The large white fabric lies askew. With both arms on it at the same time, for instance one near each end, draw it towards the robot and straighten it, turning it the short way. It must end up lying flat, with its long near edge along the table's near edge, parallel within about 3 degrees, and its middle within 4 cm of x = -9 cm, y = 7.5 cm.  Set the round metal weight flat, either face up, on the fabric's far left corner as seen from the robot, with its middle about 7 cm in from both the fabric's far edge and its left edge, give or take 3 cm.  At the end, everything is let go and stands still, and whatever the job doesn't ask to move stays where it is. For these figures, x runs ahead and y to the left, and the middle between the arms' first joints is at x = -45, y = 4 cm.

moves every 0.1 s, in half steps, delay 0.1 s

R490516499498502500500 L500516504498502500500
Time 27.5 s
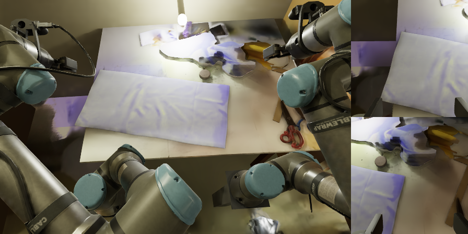C563 R586625370498588548600500504088 L400626362496588547600501506087

R482534498494502501500 L499534510494502501500
R463564495490504501500 L498566518490504501500
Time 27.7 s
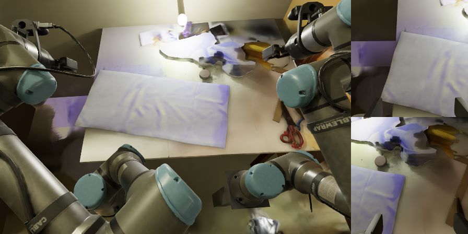C563 R585628370499588547600500503088 L400629363496589546600501505087

R453584492486506501500 L498584524486506499500
R435608492482508502500 L499610532482508500500
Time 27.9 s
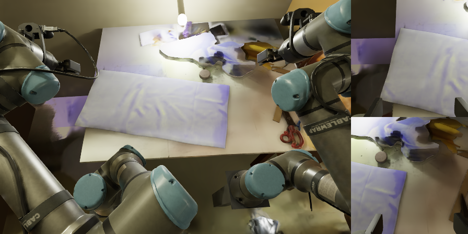C563 R581635370499590543600500502088 L399636365497590542600502503087

R429620490480508502500 L497622536480508500500
R425628491480508500500 L497630538478508500500
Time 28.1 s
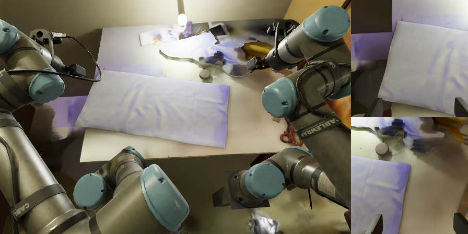C563 R574645369499593537600501499088 L399647368498593537600502501087

R427628488480508500500 L497630536478510500500
R427628488478508500500 L497630538478510500500
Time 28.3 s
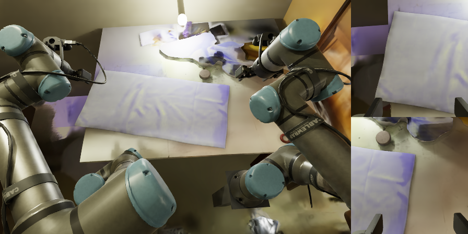C563 R568657368501595531600500496088 L399659372499595530600502497087

R427626488478508502500 L497630536480510502500
R425628489478508502500 L497630536480510502500
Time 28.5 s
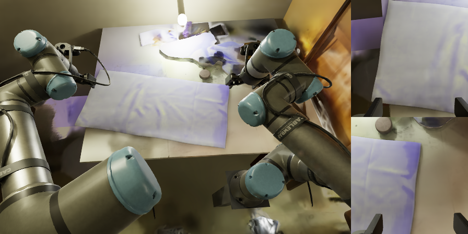C563 R561669367501597524600501494088 L398670375500597524600502494087

R425628489480510502500 L499630536480510500500
R425630489480510502500 L497630536478508500500
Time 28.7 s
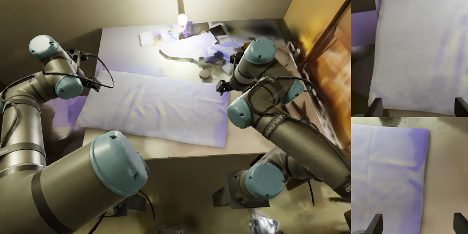C563 R554680366501598518600501491088 L398682378500598518600502491087

R425628489480508502500 L497630536478508500500
R431630488478508502500 L497632532478510502500
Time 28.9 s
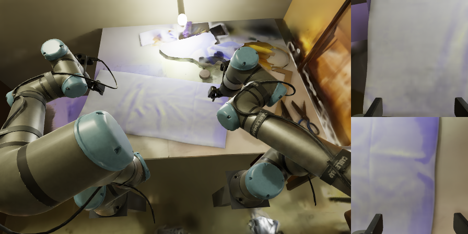C563 R547692365501599512599501488088 L398694382500599510599501488087

R435634490478508500500 L499630530480510500500
R453626492484506499500 L500618520486508501500
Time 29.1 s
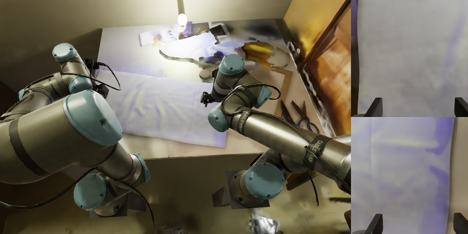C563 R541704364500600504599500485088 L398706384500600504599500485087

R465616495490504501500 L499608516490504501500
R484594495 L499588508
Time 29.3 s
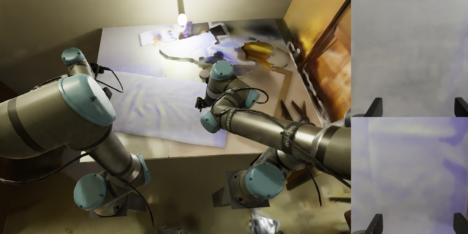C563 R537715364501600501599500484088 L398716386500600501599500483087

R490582497 L500576504
R496558498 L500554500
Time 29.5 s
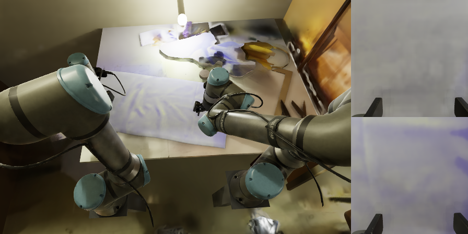C563 R536723363500600500599500483088 L397723387500600500599500483087

R498546498 L500544500
R500528498 L500526500
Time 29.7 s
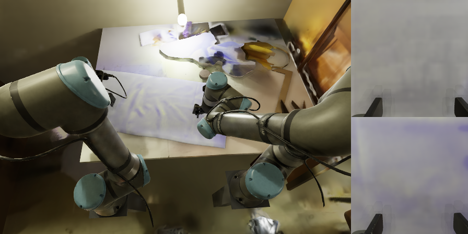C563 R536727363500600500599500483088 L397728387500600500599500483087

R500520498 L502518498
R500508500 L502508498
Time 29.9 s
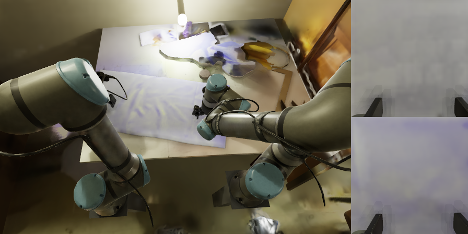C563 R536729363500600500599500483088 L397729387500600500599500483087

L502506498
L500502500
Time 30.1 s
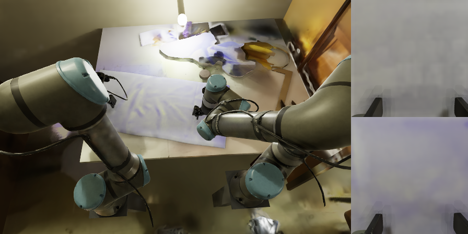C563 R536729363500600500599500483088 L398730387500600499599500483087

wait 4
R500502500 L500502500
R500504500 L500504500
R500506500 L500504500
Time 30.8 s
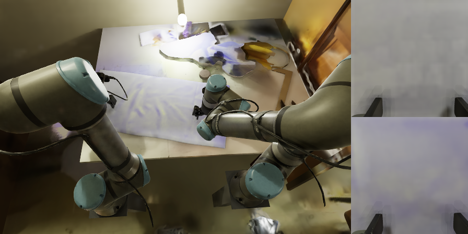C563 R536730363500600500599500483088 L398730387500600499599500483087

R500506500 L500506500
R500506500 L500506500
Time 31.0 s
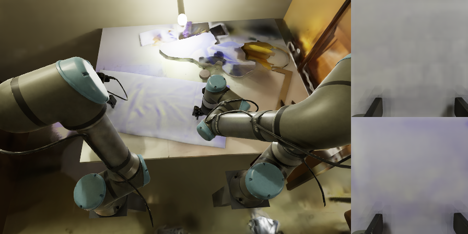C563 R536730363500600500599500483088 L397730387500600499599500483087

R500506500 L500506500
R500506500 L500506498
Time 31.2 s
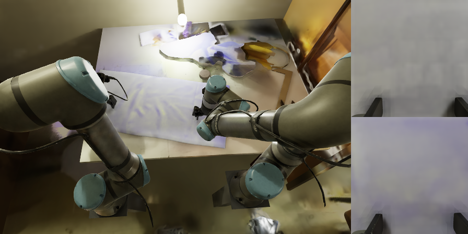C563 R536731363500600500599500483088 L397731387500600499599500483087

R500506500 L502506498
R500500500 L500500500
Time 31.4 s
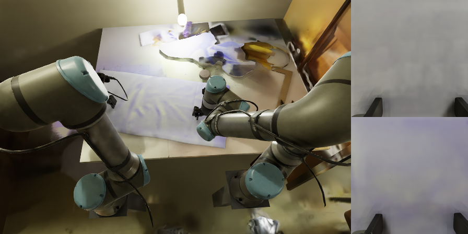C563 R536731363500600500599500483088 L397731387500600500599500483087

R500500500 L500500500
R500498500
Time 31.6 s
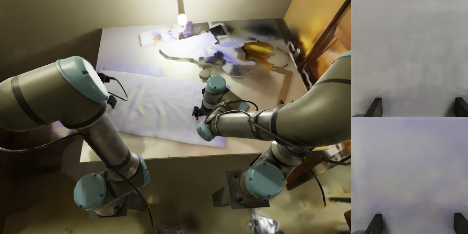C563 R536731363500600500599500483088 L397731387500600499599500483087

hold
hold
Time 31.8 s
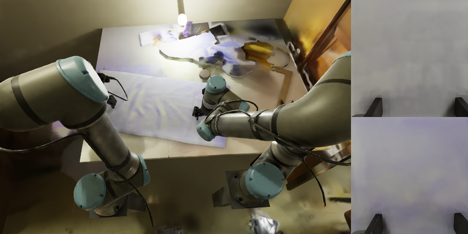C563 R536731363500600500599500483088 L397731387500600499599500483087

R500500500 L500504500
hold
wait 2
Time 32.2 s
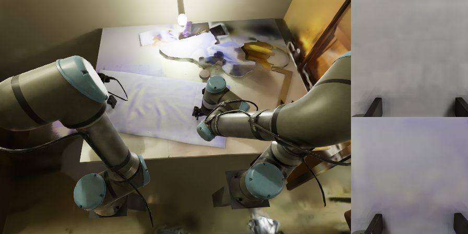C563 R536731363500600500599500483088 L397732387500600499599500483088

hold
R504500498 L503500492
R506502497 L507502485500498500500
R513502493500496500500 L511500471500496500500
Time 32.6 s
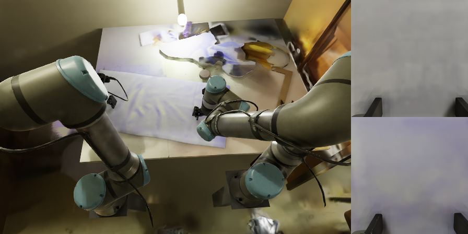C563 R536731363500600500599500483088 L398732386500600500599500483088

R519502490500494500500 L515500463500494500500
R527500486500492500500 L519500448500492500500
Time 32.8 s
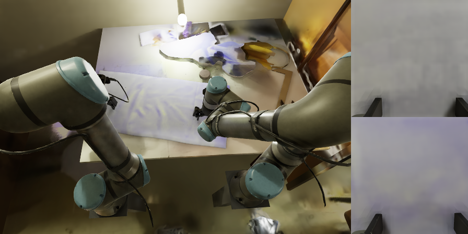C563 R538731362500600500599500485088 L399732383500600500599500485088

R529500483500492500500 L523502444500492500500
R530500481500490500500 L525502438500492500500
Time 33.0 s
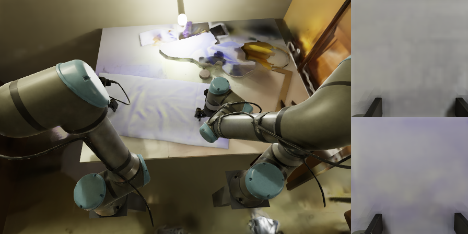C563 R540731361500600500599500487088 L401732378499600500599501488088

R531500483500490500500 L525502440498492500500
R531500483500490500500 L527500437498490498500
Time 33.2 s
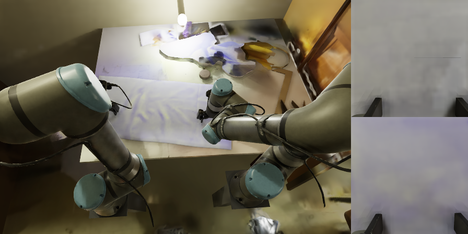C563 R543731359500600500600500491088 L403732373499600500599501490088

R529500483500492500500 L527500439500490498500
R529500483500492498500 L527500437500490498500
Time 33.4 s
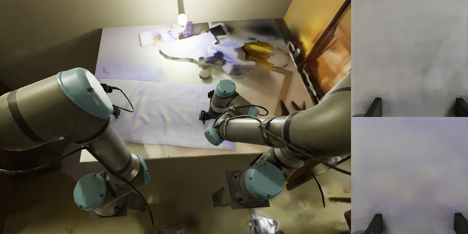C563 R546731358500600500600500494088 L405732368500600500600500493088

R529500483500492498500 L527502439500492500500
R529500483500490500500 L527502437498492500500
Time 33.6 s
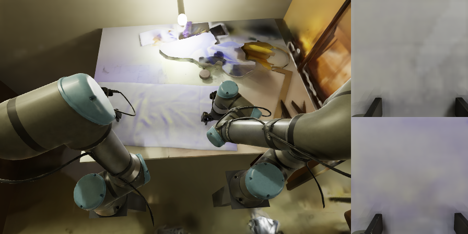C563 R548731357500600500600500496088 L408732363500600500600500496088

R529500483500490500500 L529502437498492500500
R529500483500492500500 L529500437500490500500
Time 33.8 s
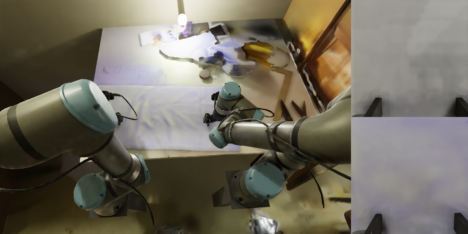C563 R551731355500600500600500499088 L410732357500600500600500498088

R529500485500492500500 L529502439500490500500
R525500486500492500500 L523500446500492500500
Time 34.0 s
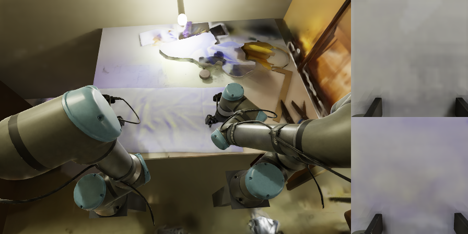C563 R553731354500600500600500502088 L413732351500600500600500502088

R521500488500492500500 L522502454498494500500
R515500491 L515500465500494500500
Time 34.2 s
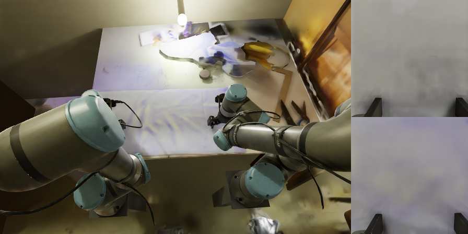C563 R555731353500600501600500504088 L415732347499600500600501504088

R511500493 L514502473
R506500495 L507502485
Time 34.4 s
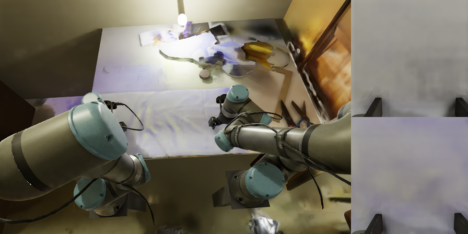C563 R556731352500600501600500505088 L416732345499600500600501505088

R504500498 L503502494
hold
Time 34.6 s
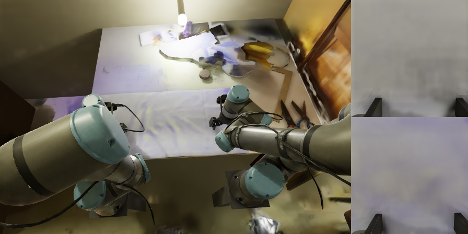C563 R557731352500600501600500505088 L416732344499600500600501505088

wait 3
R500486500 L502482498
R500472500 L502462498
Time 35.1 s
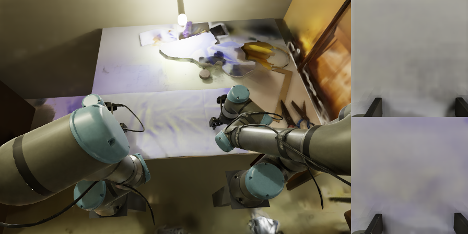C563 R557731351500600500600500505088 L416732344500600500600500505087

R497442506 L498424500
R497424510 L496404502
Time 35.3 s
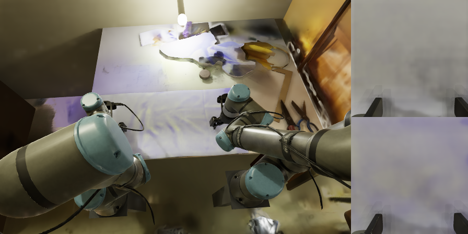C563 R557727351500600500600500505088 L416726344500600500600500505087

R491414537 L489376507508500499500
R487416559 L485364511514500501500
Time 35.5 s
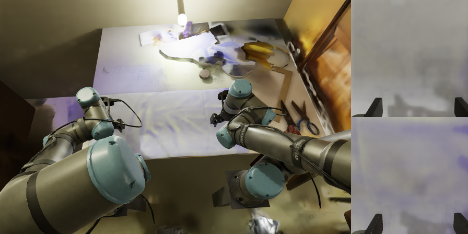C563 R557719353500600500600500505088 L416716344500600500600500505087

R480442590 L473356516518500500500
R477468602 L466358521516500503500
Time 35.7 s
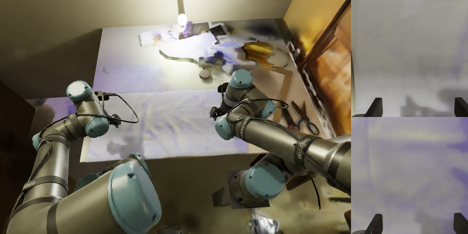C563 R555712361500600500600500505088 L414702346500600506600500505087

R476496611 L454362526516500501500
R476502613 L450364528516500501500
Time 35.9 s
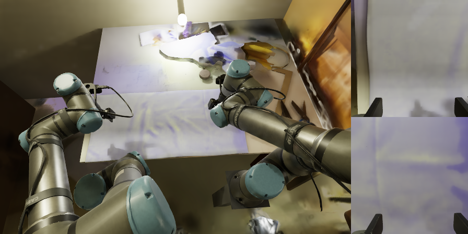C563 R553712371500600500600500505088 L410689348499599511600500505087

R478508612 L446366529516500501500
R476508615 L447366531516500501500
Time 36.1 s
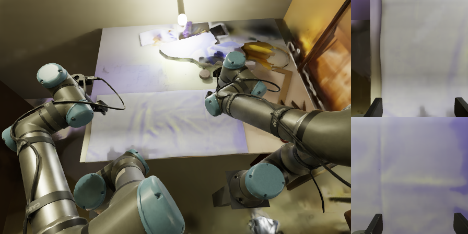C563 R551712381500600500600500505088 L405677351499599516600500505087

R476508613 L447366531516500501500
R476508613 L447366531518500500500
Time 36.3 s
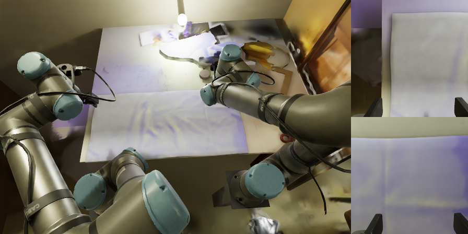C563 R549713391500600500600500505088 L400665354499598521600500505087

R478508610 L447368531516500503500
R476508613 L445368531516500501500
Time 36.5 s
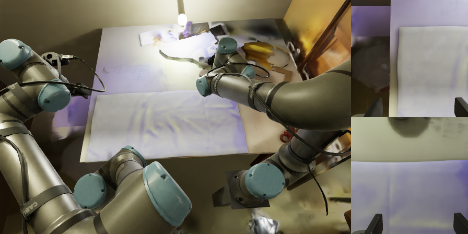C563 R547714401500600500600500505088 L395652356498596527600500505087

R476508613 L445368531516500501500
R476508613 L445368531516500501500
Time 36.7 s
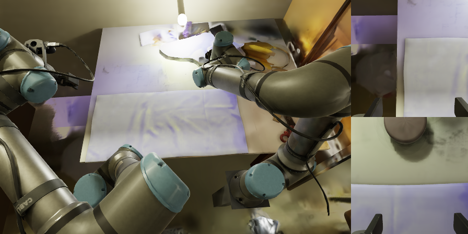C563 R544715411500600500600500505088 L390640359499595532600500505087

R479508600 L452382528514500501500
R482506590 L458396524512500501500
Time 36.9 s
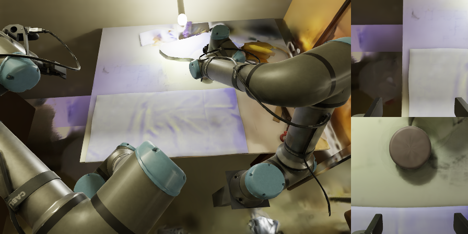C563 R542715421500600500600500505088 L385629362498593536600500505087

R486506570 L467420517510500501500
R489504557 L473434514508500501500
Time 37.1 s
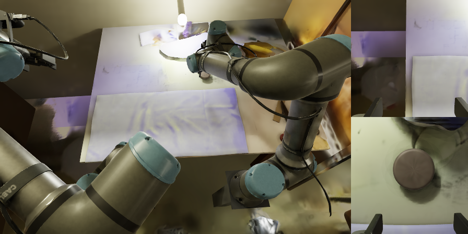C563 R541716428500600500600500505088 L382620364498592540600500506087

R491502535 L483458510
R494502525 L489472507504500500500
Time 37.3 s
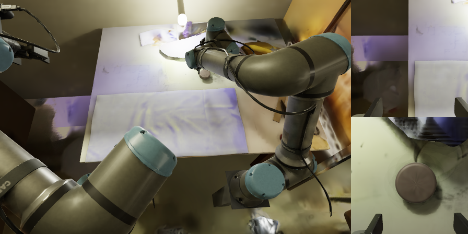C563 R540716432500600500600500505088 L380616365498591541600500506087

R497500512 L496488502
R499500508 L498494500
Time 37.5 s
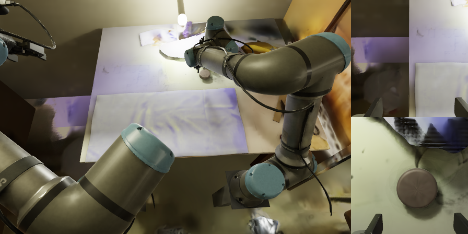C563 R540717433500600500600500505088 L379614366498591542600500506087

hold
hold
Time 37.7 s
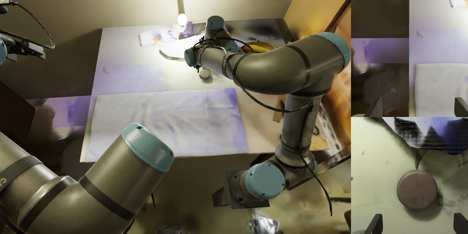C563 R540716433500600500600500505088 L379614365498591542600500505087

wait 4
R500520520500498498500
R502540540
R501562536
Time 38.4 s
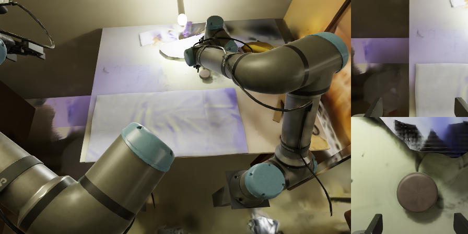C563 R540720437501600500600499506088 L379614365498591542600500505087

R501568516
R500554500
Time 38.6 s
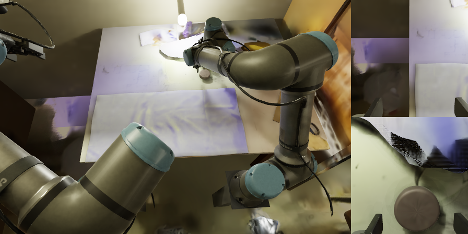C563 R540725439501600500600499506088 L379614365498591542600500505087

R500536498
R500514498500500500460
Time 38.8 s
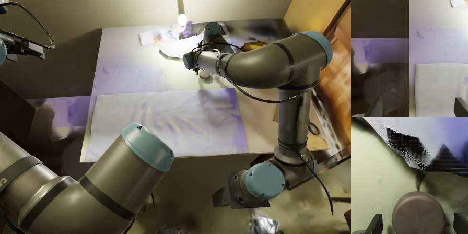C563 R540729439501600500600499506088 L379614365498591542600500505087

R500508498500500500460
R500504498500500500460
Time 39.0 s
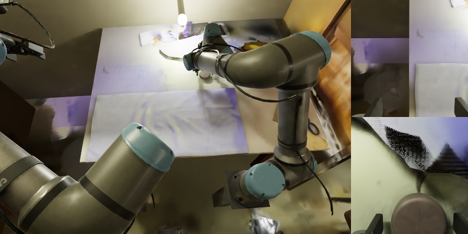C563 R540730439501600500600499506072 L379614365498591542600500505087

R500502498500500500460
R500502498498500500460
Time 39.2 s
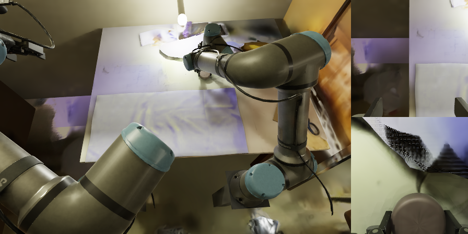C563 R540730439501600501600499506066 L379614365498591542600500505087

R500502498498500500460
R500496498498500498460
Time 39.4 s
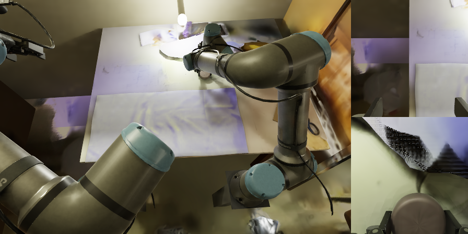C563 R540730439501600500600499506066 L379614365498591542600500505087

R500488498
R500470498
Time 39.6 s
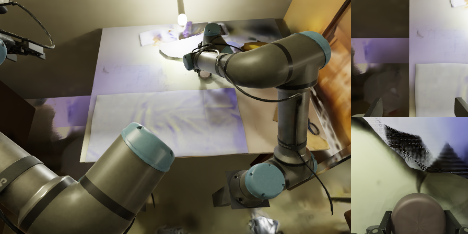C563 R540730438502600499600498506066 L379614365498591542600500505087

R498450502
R498444502
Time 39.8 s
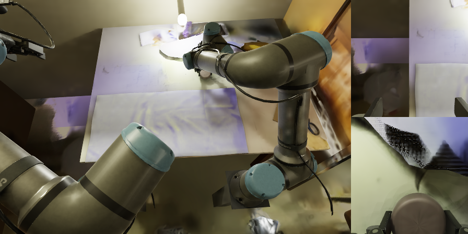C563 R540726438502600499600498506066 L379614365498591542600500505087

R498448502
R498470502
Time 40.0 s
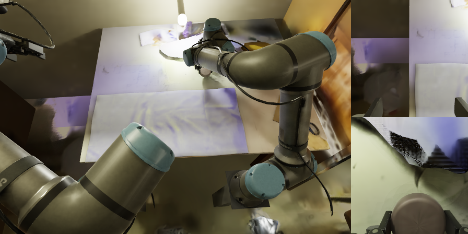C563 R540722438502600499600498506066 L379614365498591542600500505087

R498484502
R498496502
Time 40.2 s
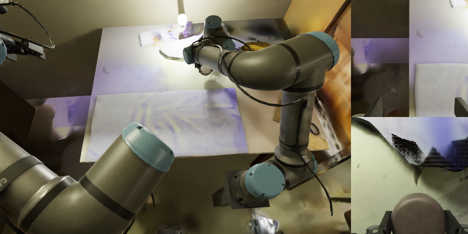C563 R540720439502600499600498506066 L379614365498591542600500505087

R498496502
R498496502
R498496500
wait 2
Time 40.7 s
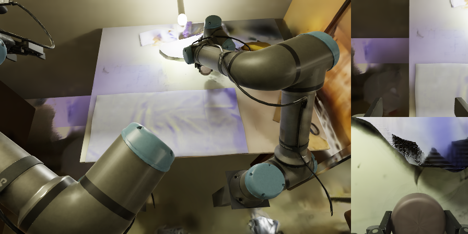C563 R540720439501600500600499506066 L379614365498591542600500505087

hold
hold
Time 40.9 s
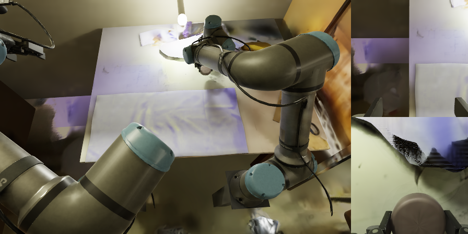C563 R540720439501600500600499506066 L379614365498591542600500505087

R483498493
R465498487
R429496474
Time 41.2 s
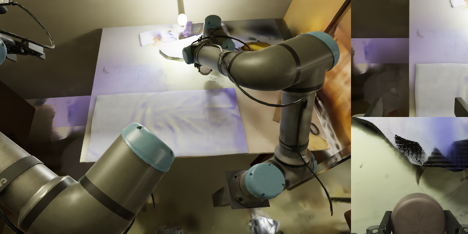C563 R537719438501600500600499506066 L379614365498591542600500505087

R409496466
R380494454
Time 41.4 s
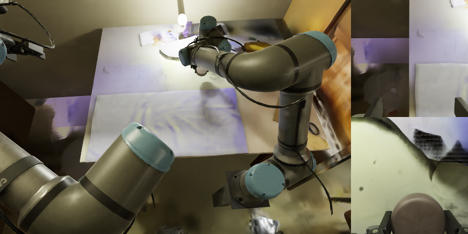C563 R529719435501600500600499506066 L379614365498591542600500505087

R367494450
R359494446
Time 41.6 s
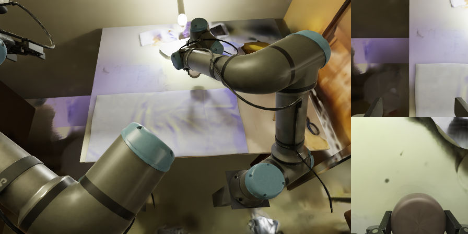C563 R517718431501600500600499506066 L379614365498591542600500505087

R361494446
R359492448
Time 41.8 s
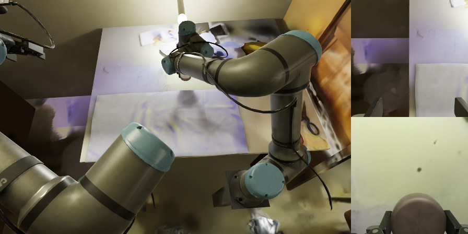C563 R504718426501600500600499506066 L379614365498591542600500505087

R357494448
R357496448
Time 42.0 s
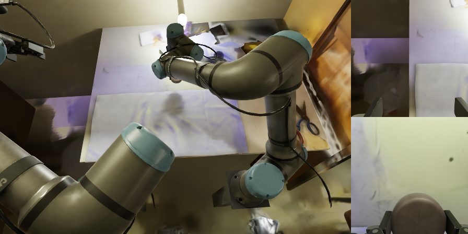C563 R491717421501600500600499506066 L379614365498591542600500505087

R357496448
R361496448
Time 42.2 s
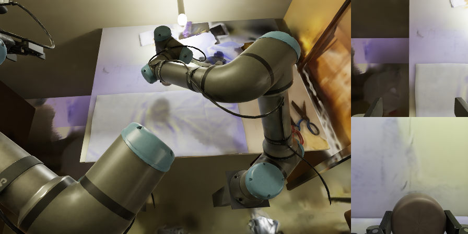C563 R478716416501600500600499506066 L379614365498591542600500505087

R361496448
R359496446
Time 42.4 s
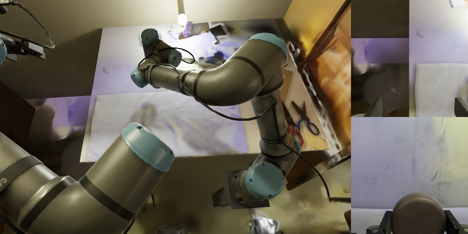C563 R465715412501600500600499506066 L379614365498591542600500505087

R357496446
R359496448
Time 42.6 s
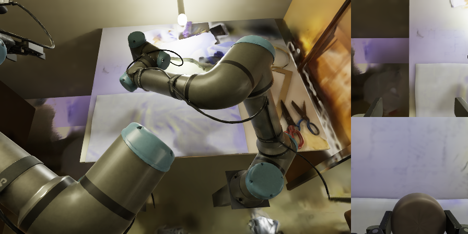C563 R452715407501600500600499506066 L379614365498591542600500505087

R361498448
R359498448
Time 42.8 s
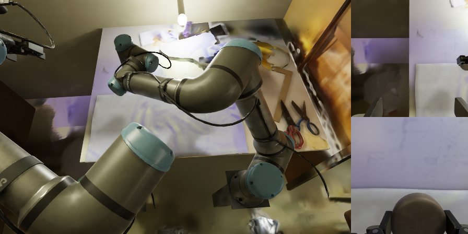C563 R439714402501600500600499506066 L379614365498591542600500505087

R359498446
R359500448
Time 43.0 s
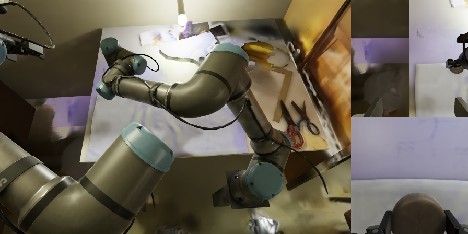C563 R426713397501600500600499506066 L379614365498591542600500505087

R359502448
R382526456
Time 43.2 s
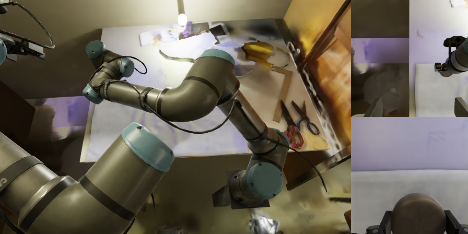C563 R413713393501600500600499506066 L379614365498591542600500505087

R406550464
R448570479
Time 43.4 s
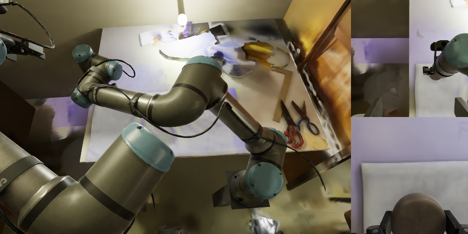C563 R403717389501600500600499506066 L379614365498591542600500505087

R469568489
R492558497
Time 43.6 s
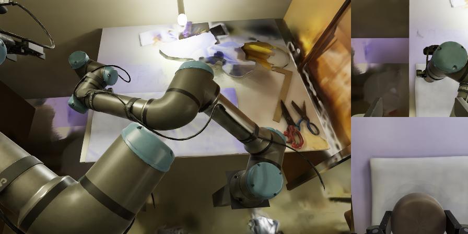C563 R400722388501600500600499506066 L379614365498591542600500505087

R498548496
R502532498
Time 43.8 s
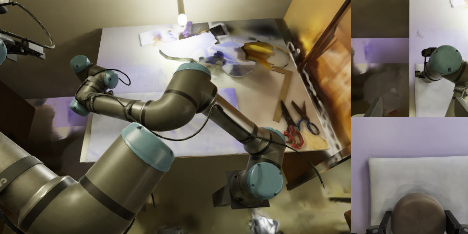C563 R399727388501600500600499506066 L379614365498591542600500505087

R502522498
R502514500
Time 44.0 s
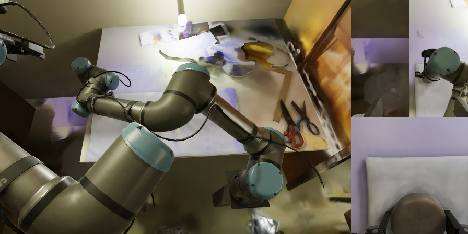C563 R399728388501600500600499506066 L379614365498591542600500505087

R502512500
R502510500
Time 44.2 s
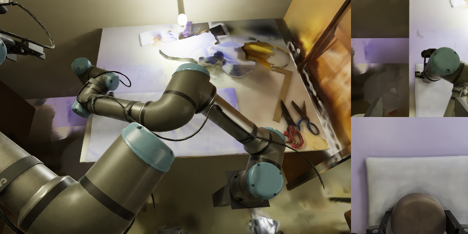C563 R399728388501600500600499506066 L379614365498591542600500505087

R502508500
R504508500
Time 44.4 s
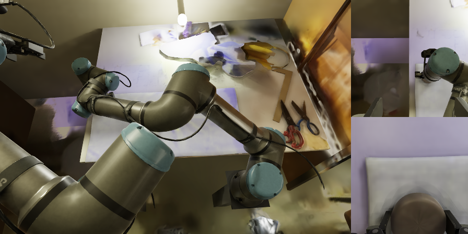C563 R399728388501600500600499506066 L379614365498591542600500505087

R504508500
R502508498
R502508498
R504508500500500500522
R504506500500500500522
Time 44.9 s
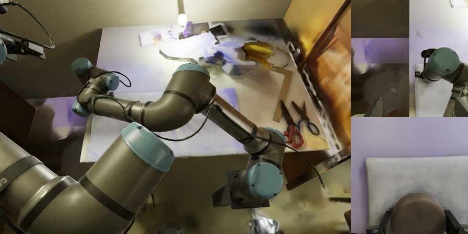C563 R399728388501600500600499506066 L379614365498591542600500505087

R504506500500500500522
R502502500500500498515
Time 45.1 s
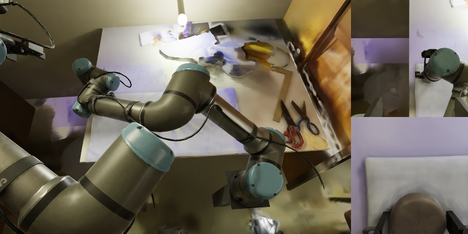C563 R399729388501600500600499506084 L379614365498591542600500505087

R500480500
R500458500
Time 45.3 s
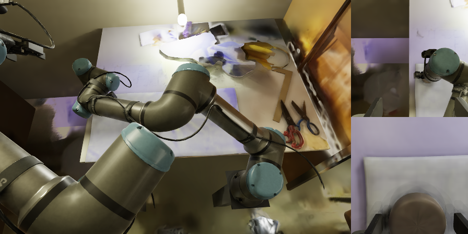C563 R399728388502600500600498506088 L379614365498591542600500505087

R510420495
R518392494
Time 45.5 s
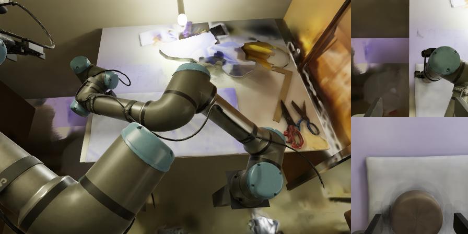C563 R400723387502600500600498506088 L379614365498591542600500505087

R547394484
R570416478
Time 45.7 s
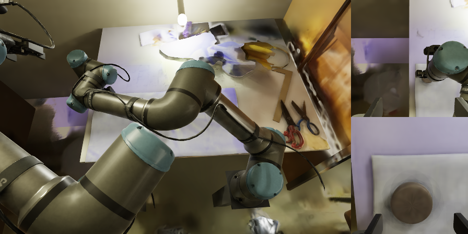C563 R403712386502600500600498506088 L379614365498591542600500505087

R570444478
R553462483
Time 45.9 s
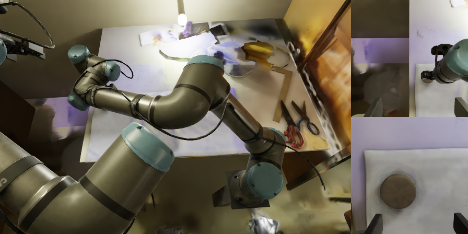C563 R410706384502600500600498506088 L379614365498591542600500505087

R525486492
R512494497
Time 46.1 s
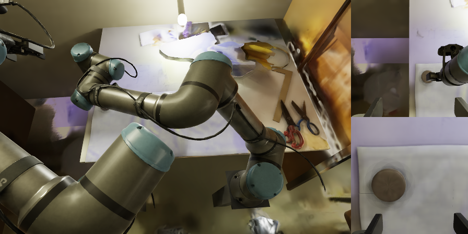C563 R413704383502600500600498506088 L379614365498591542600500505087

hold
hold
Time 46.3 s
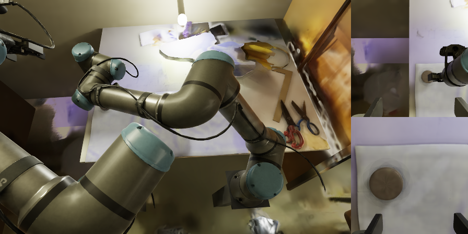C563 R413704383502600500600498506088 L379614365498591542600500505087

hold
hold
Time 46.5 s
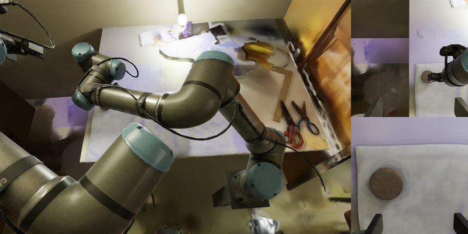C563 R413704383501600500600499506088 L379614365498591542600500505087

hold
hold
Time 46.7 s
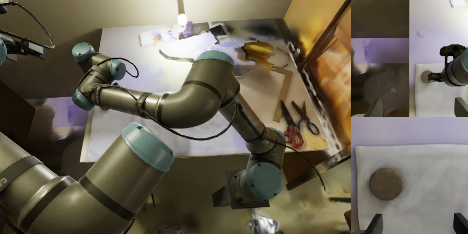C563 R413705383502600500600498506088 L379614365498591542600500505087

hold
hold
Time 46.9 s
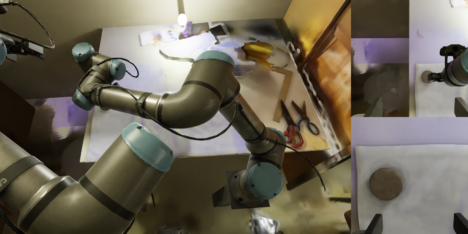C563 R413704383501600500600498506088 L379614365498591542600500505087

hold
hold
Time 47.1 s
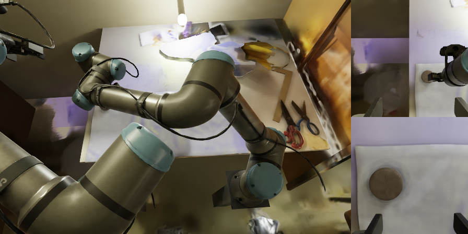C563 R413704383501600500600499506088 L379614365498591542600500505087

hold
hold
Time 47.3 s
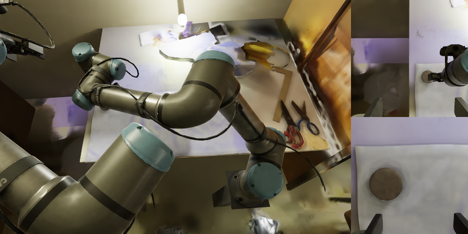C563 R413704383501600500600499506088 L379614365498591542600500505087

done
